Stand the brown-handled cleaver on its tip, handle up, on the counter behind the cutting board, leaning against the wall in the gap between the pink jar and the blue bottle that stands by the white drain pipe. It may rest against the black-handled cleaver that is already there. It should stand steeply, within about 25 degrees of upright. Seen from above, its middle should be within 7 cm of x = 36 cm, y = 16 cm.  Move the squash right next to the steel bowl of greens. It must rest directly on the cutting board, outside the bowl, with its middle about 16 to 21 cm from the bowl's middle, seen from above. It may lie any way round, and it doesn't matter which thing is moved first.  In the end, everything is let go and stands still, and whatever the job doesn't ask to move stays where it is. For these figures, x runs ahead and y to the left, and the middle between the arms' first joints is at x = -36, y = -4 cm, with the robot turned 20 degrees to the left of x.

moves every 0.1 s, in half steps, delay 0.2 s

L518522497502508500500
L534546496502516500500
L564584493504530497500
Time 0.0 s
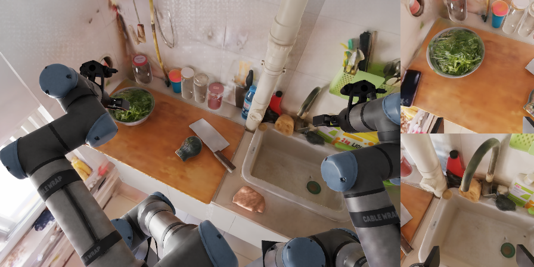C557 R610663367502587549600503492088 L430666385505587548599500490087

L587614490506542497500
L607640486506552497500
L621656484508560497500
L629668483508564497500
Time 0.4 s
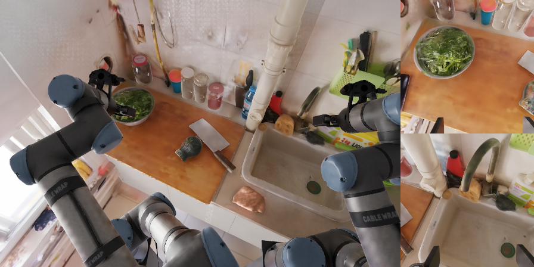C557 R610663367502587549600503492088 L437676384512587549597499477087

L633672482508566497500
L637676481509566494500
L636676479509566494500
L637678483507564495500
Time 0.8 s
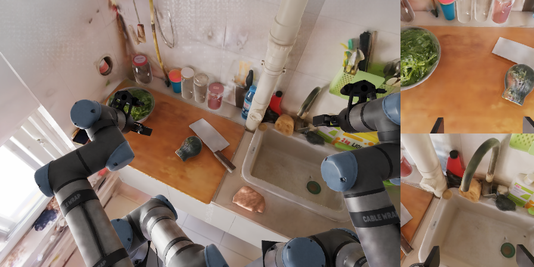C557 R610663367502587549600503492088 L453696383526585546588499452087

L634680488507562495500
L623674506506548497500
L613668520504534497500
L592642527504522499500
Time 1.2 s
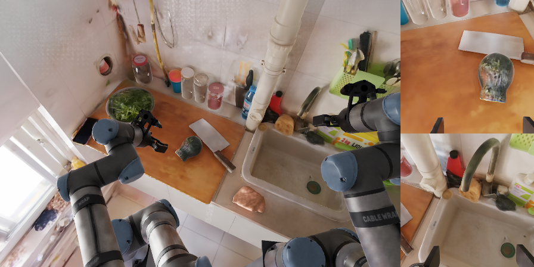C557 R610663367502587549600503492088 L469718382539583540572499431087

L574620532502512500500
L550582522
L533552515
L517528507
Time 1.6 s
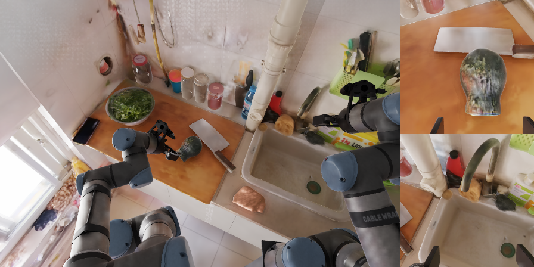C557 R610663367502587549600503492088 L479734385543582538566500425087

L509514503
L504508501
L502504500
hold
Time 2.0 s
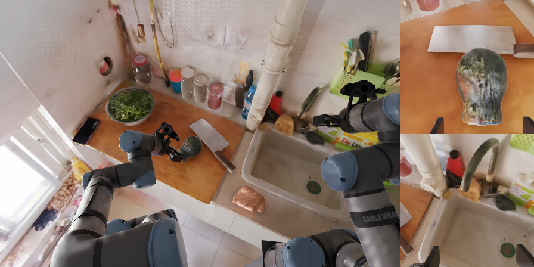C557 R610663367501587549600503492088 L481738386543582537565500424087

hold
hold
hold
L511520508
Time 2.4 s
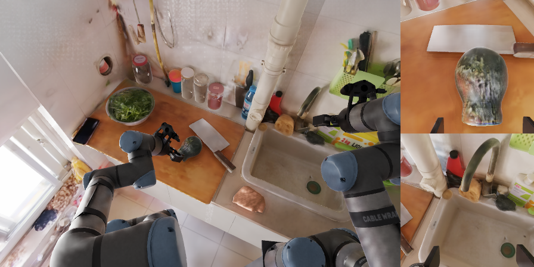C557 R610663367501587549600503492088 L481738386543582537565500424087

L523540516
L541568526500498500500
L554590534
L557594535
L554592534
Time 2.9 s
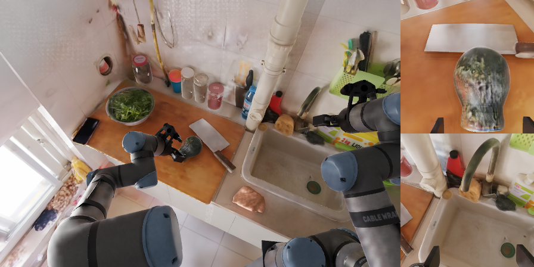C557 R610663367502587549600503492088 L485744388543582538566500425087

L545578529
L537566526
L526544520
L516526513
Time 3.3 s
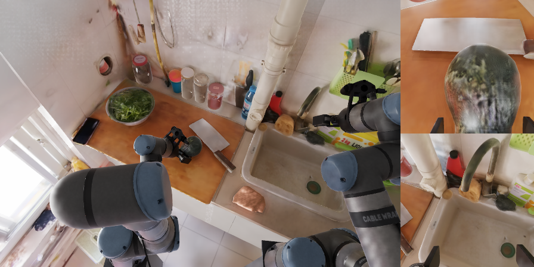C557 R610663367502587549600503492088 L491754392543582538566500425087

L510514509500500500460
L505504505500500500460
L503500504500500500460
hold
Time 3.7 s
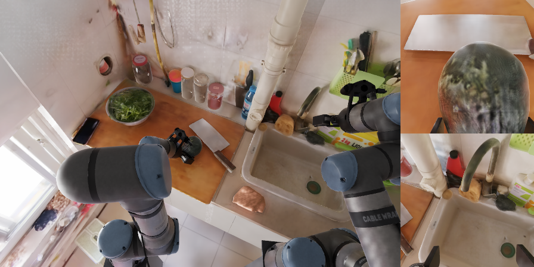C557 R610663367502587549600503492088 L493757394543582538566500425087

L500498502500500500460
L500498502500500500460
L498500500500500500460
L498500500
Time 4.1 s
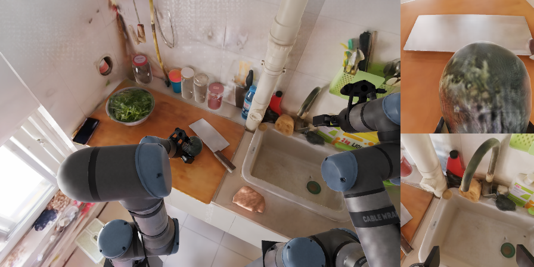C557 R610663367502587549600503492088 L493757394543582538566500425081

hold
L485476509500498500490
L473452519500496500490
L433450548500480500490
L394458572500466500490
L358474597500450500490
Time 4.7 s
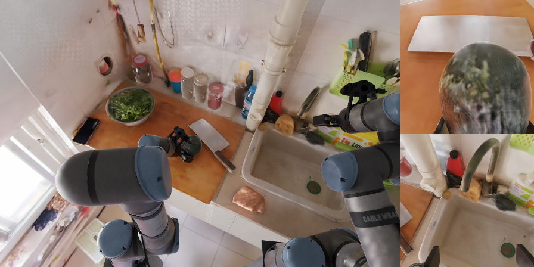C557 R610663367502587549600503492088 L491754395542582538567500426081

L332486613500440500490
L325494616500436500490
L325496616502436500490
L348498600502444500490
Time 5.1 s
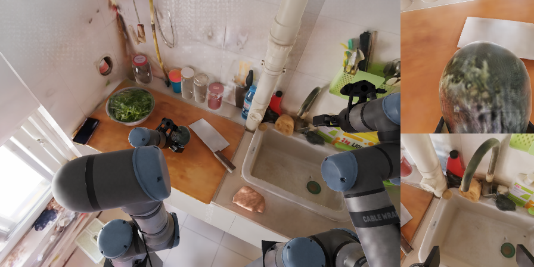C557 R610663367502587549600503492088 L474751407533583546581500441081

L370500586502454500490
L411500559500468500490
L443500538500480500490
L469500519500488500490
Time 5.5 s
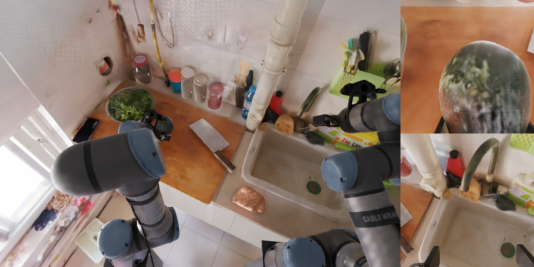C557 R610663367502587549600503492088 L456751419522582552592500461081

L484500511
L493500505
L496500503
hold
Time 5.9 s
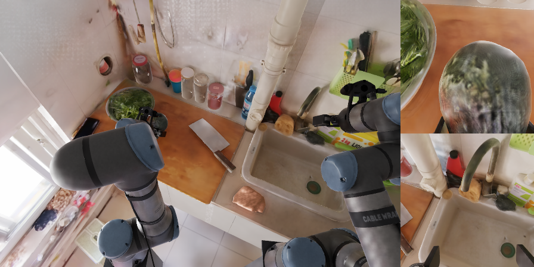C557 R610663367502587549600503492088 L452751421520582553594500465081

hold
hold
hold
L500508498
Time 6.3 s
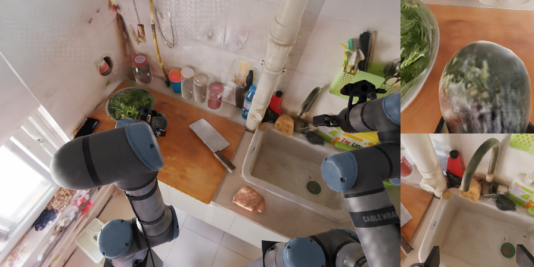C557 R610663367502587549600503492088 L452751422520582554594500466081

L502516498
L502524498
L502530498500502500490
L502532498
L502534498
L502526498500502500514
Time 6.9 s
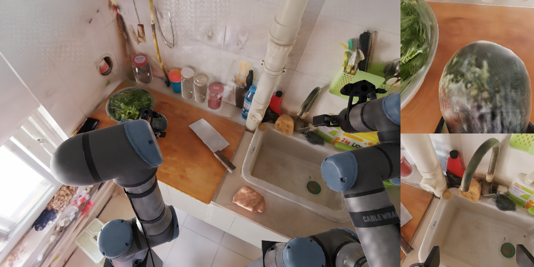C557 R610663367502587549600503492088 L452754422520582554594500466081

L502516498500502500507
L502510498500502500507
L502504498500502500507
L502502498500502498506
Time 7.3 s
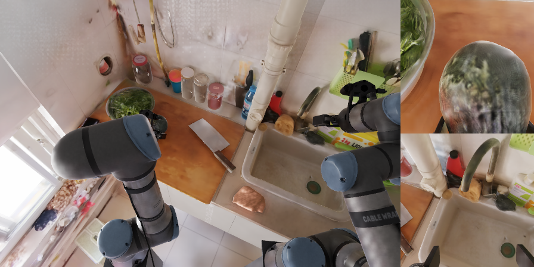C557 R610663367502587549600503492088 L452757422520582554594500465081

L502504498
L502504498
L502504498
hold
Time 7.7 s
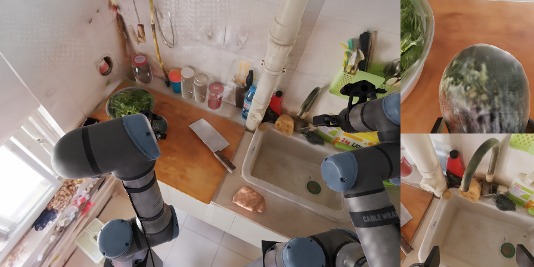C557 R610663367502587549600503492088 L452757422521582554593500464087

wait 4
L493476485
L487452470
L480408453
L476372439
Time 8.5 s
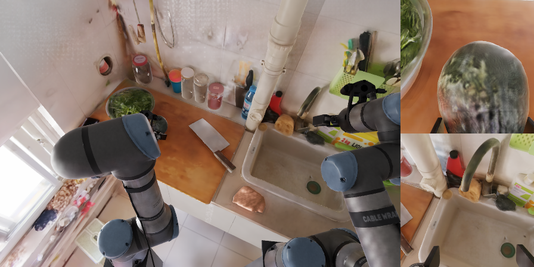C557 R610663367502587549600503492088 L452756420521582553593499464087

L492340439498496502500
L511320441498490500500
L565352439494476501500
L613388437490462500500
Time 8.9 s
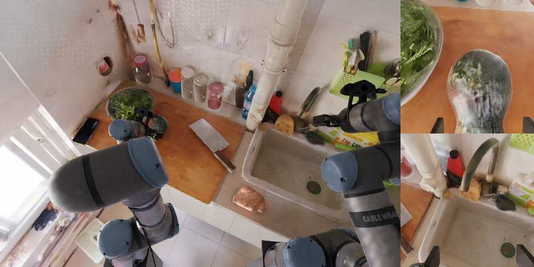C557 R610663367502587549600503492088 L450740414520582553594499465087

L657430431488450500500
L683460429486442498500
L697476429486438498500
L703486428486436498500
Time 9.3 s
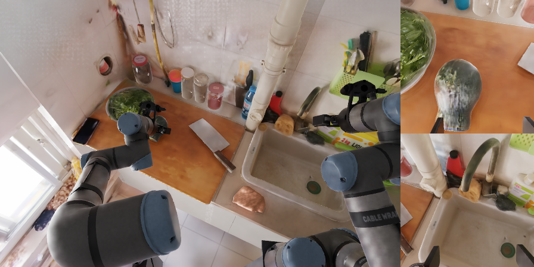C557 R610663367502587549600503492088 L464728406512585551598498481087

L707490427486434498500
L709492427484434499500
L711492427484434499500
L711494427484434501500
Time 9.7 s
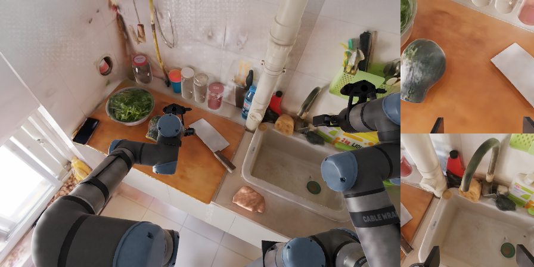C557 R610663367502587549600503492088 L488727398500589546600496508087

L713494426484434501500
L712494424484434501500
L703496428486438500500
L695500429486440500500
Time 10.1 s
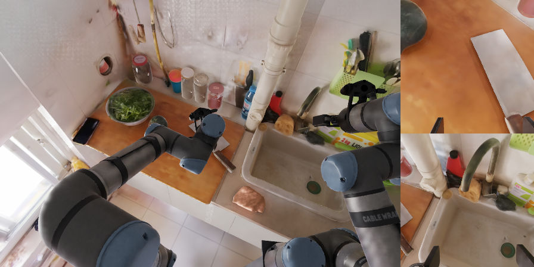C557 R610663367502587549600503492088 L514727389488592537594498535087

L646522450490456500500
L600544467494468499500
L558542482496482501500
L531532493498490500500
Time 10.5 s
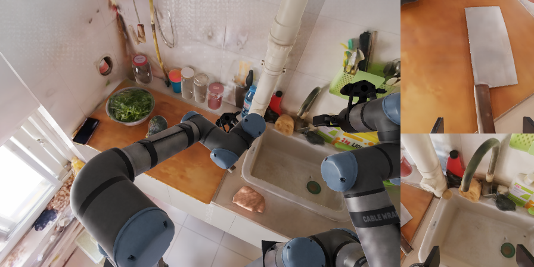C557 R610663367502587549600503492088 L535728382481594528583500555087

L516518497
L508508499
L504504499
hold
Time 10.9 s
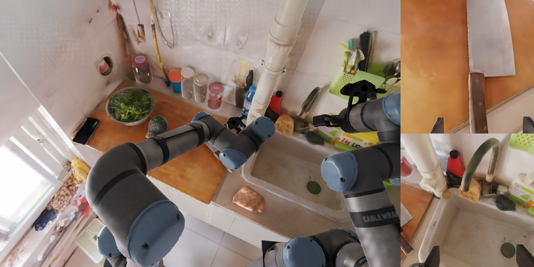C557 R610663367502587549600503492088 L538732381480594526581501559087

hold
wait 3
L497520507502500500494
L492540511502500500494
L485574519502500500485
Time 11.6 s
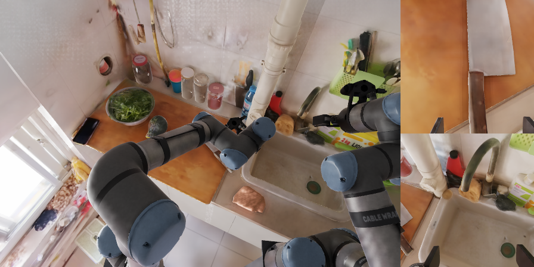C557 R610663367502587549600503492088 L538732381480594527581501559087

L478600526500500500485
L475616531500502500482
L471626531500502500483
L472616529500502500488
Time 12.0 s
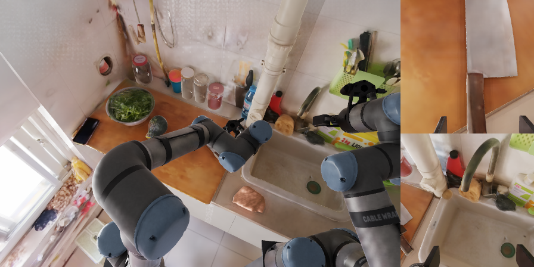C557 R610663367502587549600503492088 L537741383480594527581500559073

L476604526500500500489
L479584522
L483570517
L487548510
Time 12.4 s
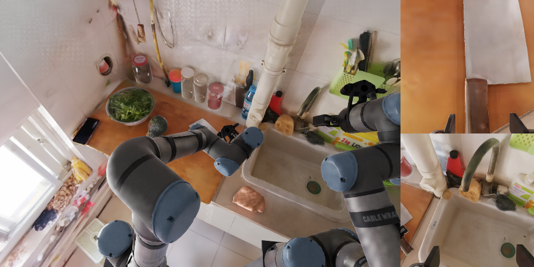C557 R610663367502587549600503492088 L534754387481594528581500558062

L491530506
L492516503500500500460
L494508501500500500460
L496504501500500500460
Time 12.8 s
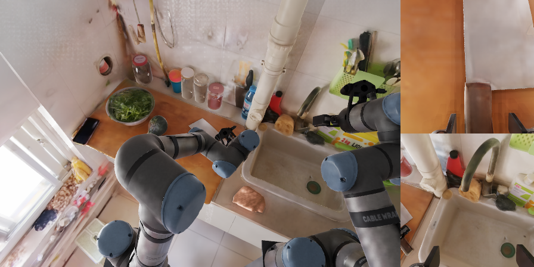C557 R610663367502587549600503492088 L533760388481594528581499559061

L496502499
L498502498500500500460
L498500498500500500466
L498500498500500500466
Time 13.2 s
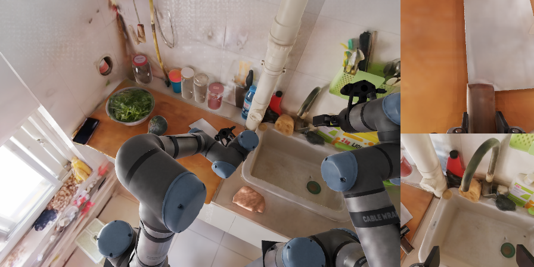C557 R610663367502587549600503492088 L533760388481594528581499559034

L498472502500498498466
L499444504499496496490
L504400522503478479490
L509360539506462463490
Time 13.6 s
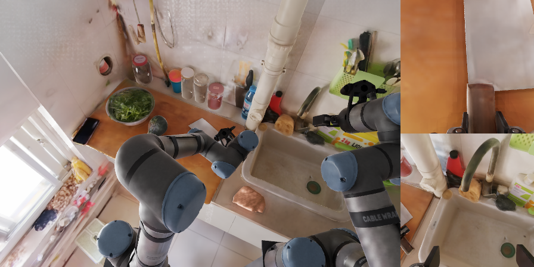C557 R610663367502587549600503492088 L532759388481594527581499559034

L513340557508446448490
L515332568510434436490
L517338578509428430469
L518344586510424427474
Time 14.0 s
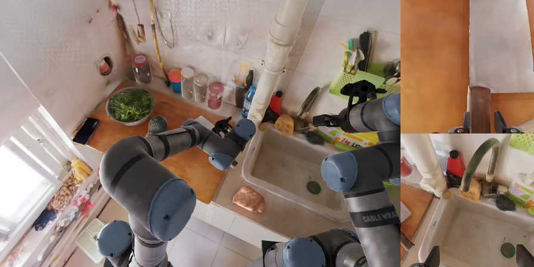C557 R610663367502587549600503492088 L534744393491596527569486571026

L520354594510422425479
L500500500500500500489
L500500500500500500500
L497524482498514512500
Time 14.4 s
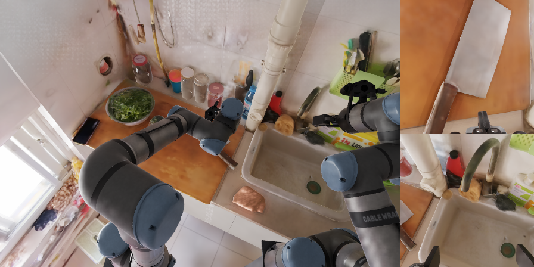C557 R610663367502587549600503492088 L536727403510595531538467586000

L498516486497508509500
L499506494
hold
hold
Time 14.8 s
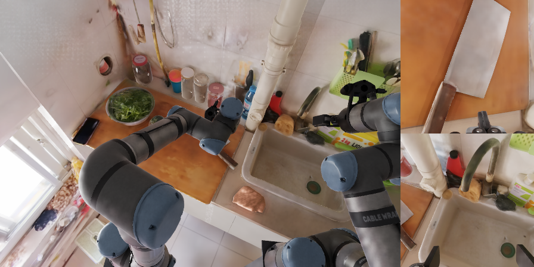C557 R610663367502587549600503492088 L535730401507595530545470584000

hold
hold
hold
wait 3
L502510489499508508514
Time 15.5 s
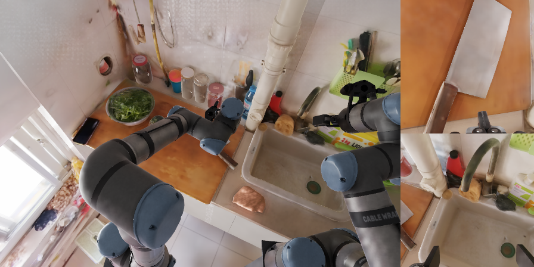C557 R610663367502587549600503492088 L535730401506595530545471584000

L502522477497516519512
L507542458495530533533
L509558444491542546533
L510568436490548552540
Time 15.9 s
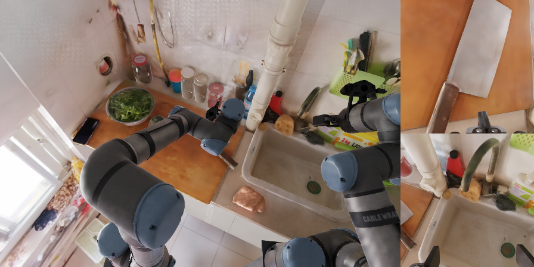C557 R610663367502587549600503492088 L536732399503596529550474583012

L511572431489552557540
L510564438490546552536
L509556446493540546528
L506538461495528531515
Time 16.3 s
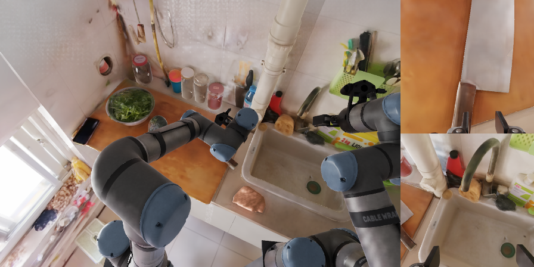C557 R610663367502587549600503492088 L537740391487596526569490571047

L504524475497518519509
L502514486498510511500
L501508494499504504500
L500504498
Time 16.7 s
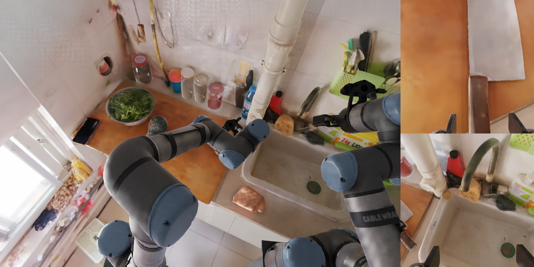C557 R610663367502587549600503492088 L538744387478594526577500563062

hold
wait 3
L495522507500500500494
L490544514500500500494
L486568523502500498488
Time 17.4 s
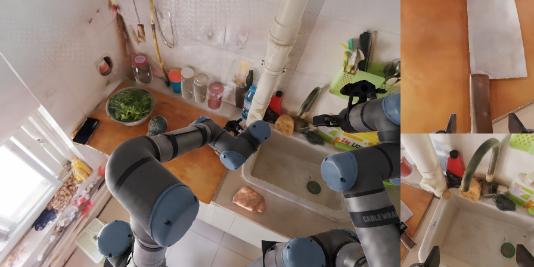C557 R610663367502587549600503492088 L538745387478594526578501563062

L480586528502500498488
L482582525502500498492
L484574523500500498493
L487560516
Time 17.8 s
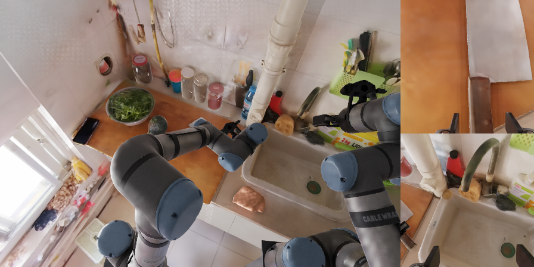C557 R610663367502587549600503492088 L536753389478594526578500563050

L488548514
L491534510
L495522505
L496512503
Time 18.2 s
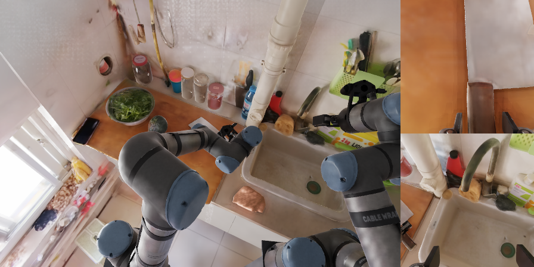C557 R610663367502587549600503492088 L535760391479594526578500562048

L498506500
hold
hold
hold
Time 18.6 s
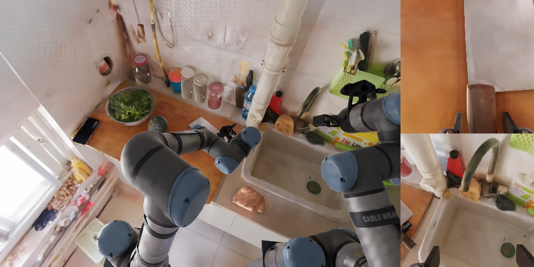C557 R610663367502587549600503492088 L534761392479594526578500562048

L498500500500500500460
L500500500500500500460
L500500500500500500460
hold
L500500500500500500466
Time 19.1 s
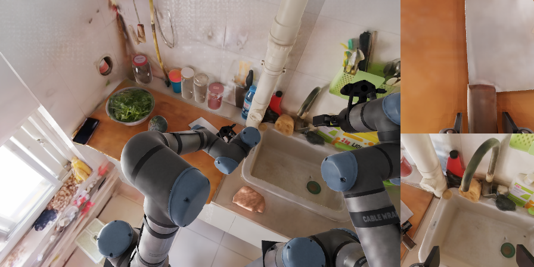C557 R610663367502587549600503492088 L534761392479594526578500563035

L500500500500500500466
L500486500500500500466
L500472500
L500462500
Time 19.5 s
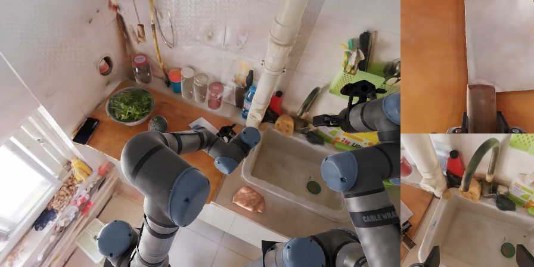C557 R610663367502587549600503492088 L534761392479594526578500563034

L502452502
L502460502
L502472502
L502482502
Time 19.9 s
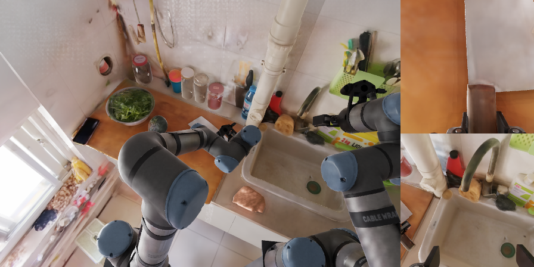C557 R610663367502587549600503492088 L534757391478594526578501562034

L500488502
L500492502
L500492502
L502494502
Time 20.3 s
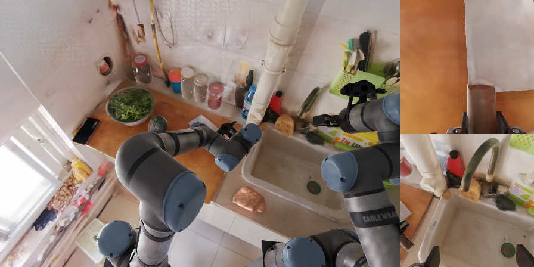C557 R610663367502587549600503492088 L534756391479594526578501562034

L502496502
hold
hold
hold
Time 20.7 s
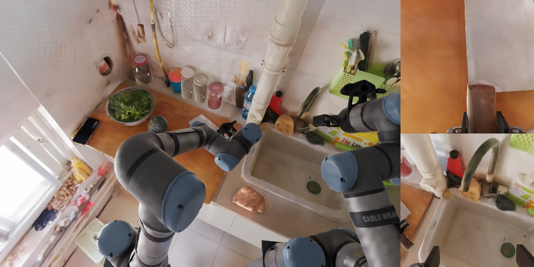C557 R610663367502587549600503492088 L534755392479594526578500562034

hold
L501474504502498498490
L501446506501494496490
L503404520503478479490
L506370534506462464490
L508352551508446448490
L511344565510436438490
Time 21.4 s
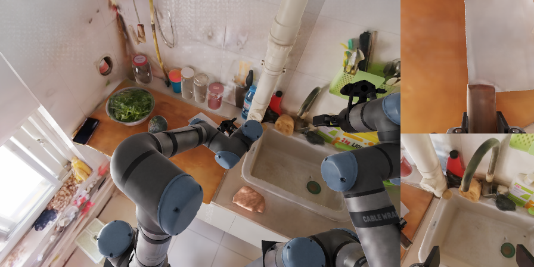C557 R610663367502587549600503492088 L535748393482595526575496566034

L513350577511428431490
L514358585510426427490
L517368590512424425490
L518376596512424423490
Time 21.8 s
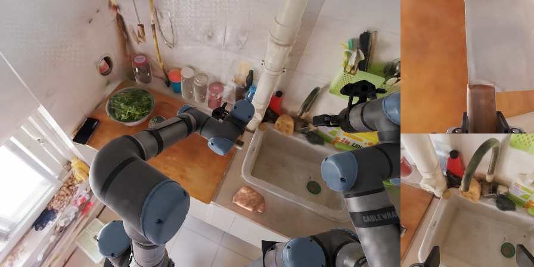C557 R610663367502587549600503492088 L536730401499596528550476583034

L521384600512424423490
L521390602512424423490
L524398606512422423490
L524404608512422423490
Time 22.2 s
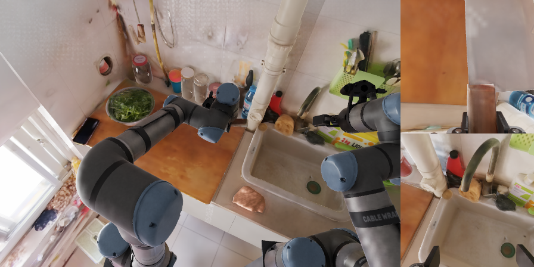C557 R610663367502587549600503492088 L538715412519591535512462592034

L525412611512422423490
L527418613512424423490
L530430619510424423490
L532436620510424423490
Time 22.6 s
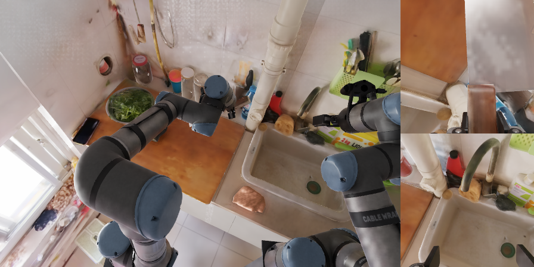C557 R610663367502587549600503492088 L542704425533581549469460586034

L537448628512424423490
L540458633512424423490
L549480638511428429490
L555498639509434434490
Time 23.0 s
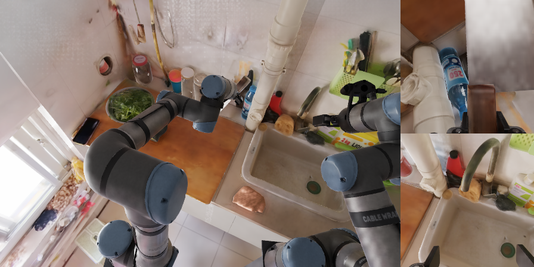C557 R610663367502587549600503492088 L546696440538566564433472569034

L554518621508452452490
L553534603505468467490
L538532571503482481490
L526524544500492490490
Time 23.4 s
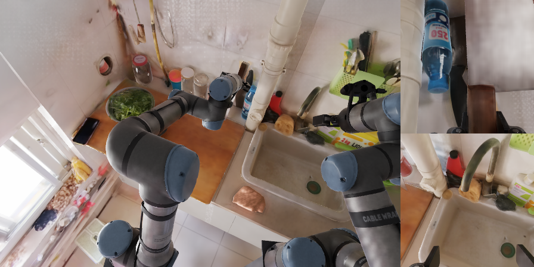C557 R610663367502587549600503492088 L552696456535554576413490548034

L514516524501496496490
L508510513
L505506505
L503504504
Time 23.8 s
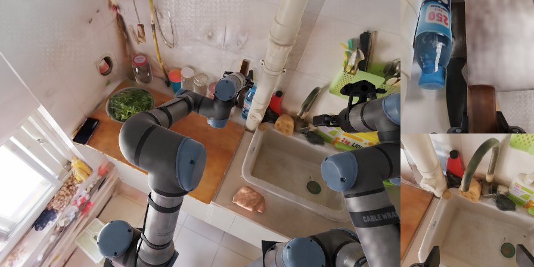C557 R610663367502587549600503492088 L555698461535552578411493545034

hold
hold
hold
hold
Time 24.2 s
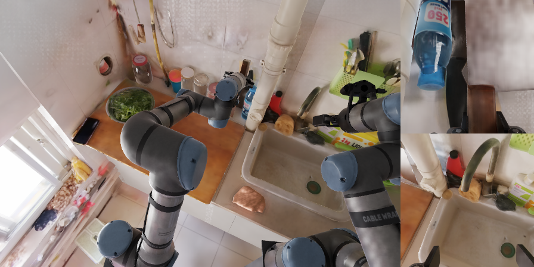C557 R610663367502587549600503492088 L555699462535552578411493544034

hold
L508512509
L518524521496500501490
L518538523494500503490
L518546523492500503490
L513550518489500506490
L508550513485500507490
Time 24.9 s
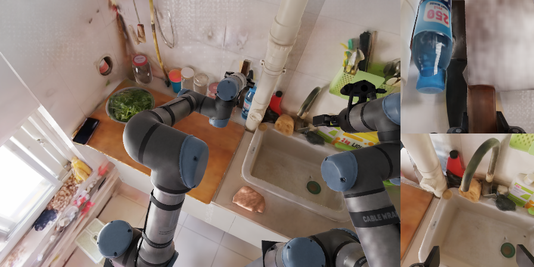C557 R610663367502587549600503492088 L557702464535553577411493545034

L506542509485500507490
L503536506487500506490
L500524502490500504490
L500516502494500503490
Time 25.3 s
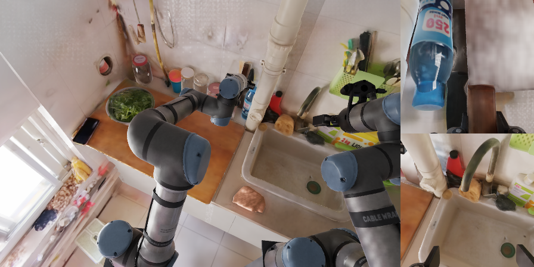C557 R610663367502587549600503492088 L558707466533558574411493545034

L500510500
L500506500
hold
hold
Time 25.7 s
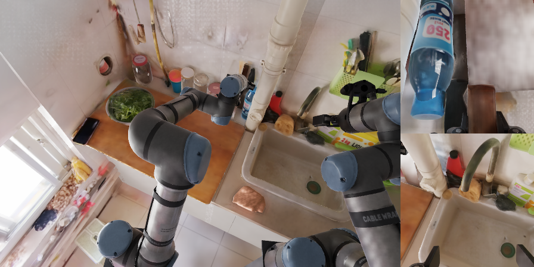C557 R610663367502587549600503492088 L558709466532560573411493545034

hold
L500502500500500500514
L500502500500500500514
L500500498500500500514
L500500498500500500514
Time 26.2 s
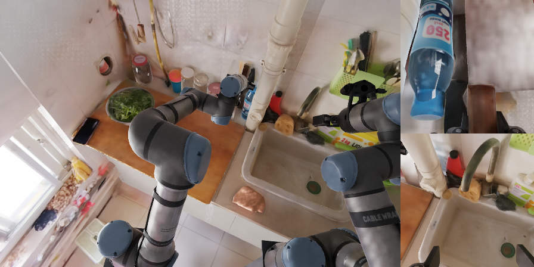C557 R610663367502587549600503492088 L558709466532560573411493545034

L491486483500500500511
L482472466
L469450446
L458432428
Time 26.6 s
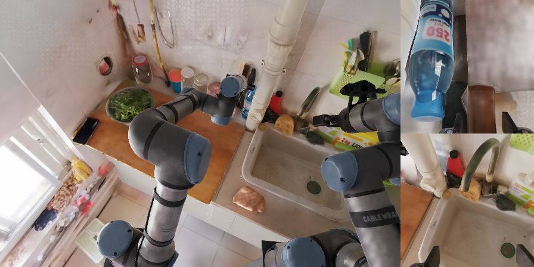C557 R610663367502587549600503492088 L558709465532561573411493545048

L441414411
L424400397
L417396392
L415396392
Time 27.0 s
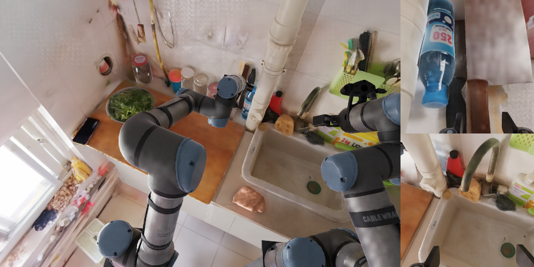C557 R610663367502587549600503492088 L552701456532561573411493545048

L426410407
L436424419
L456448444
L472466464
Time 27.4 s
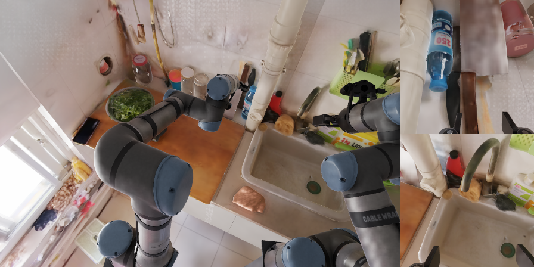C557 R610663367501587549600503492088 L543689444532561573411493545048

L485480480
L492488491
L495494497
L498496498
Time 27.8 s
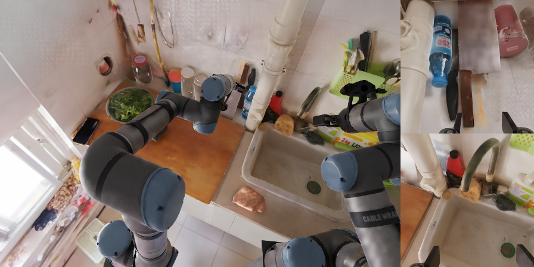C557 R610663367501587549600503492088 L540686439532560573411493545048

hold
hold
hold
hold
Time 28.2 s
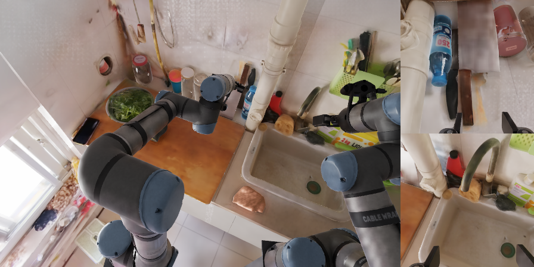C557 R610663367501587549600503492088 L539685439532560573411493545048

hold
hold
hold
hold
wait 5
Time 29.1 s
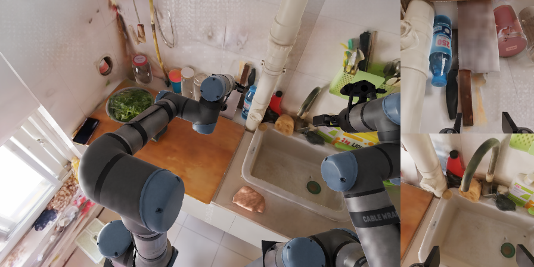C557 R610663367502587549600503492088 L539685439532560573411493545048

hold
hold
hold
hold
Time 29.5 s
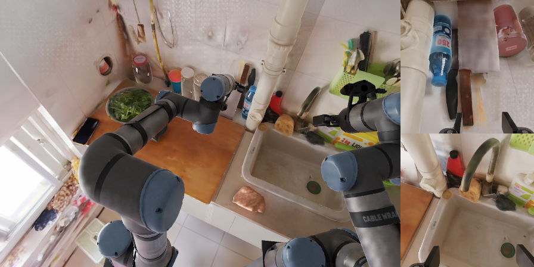C557 R610663367502587549600503492088 L539685439532560573411493545048

done
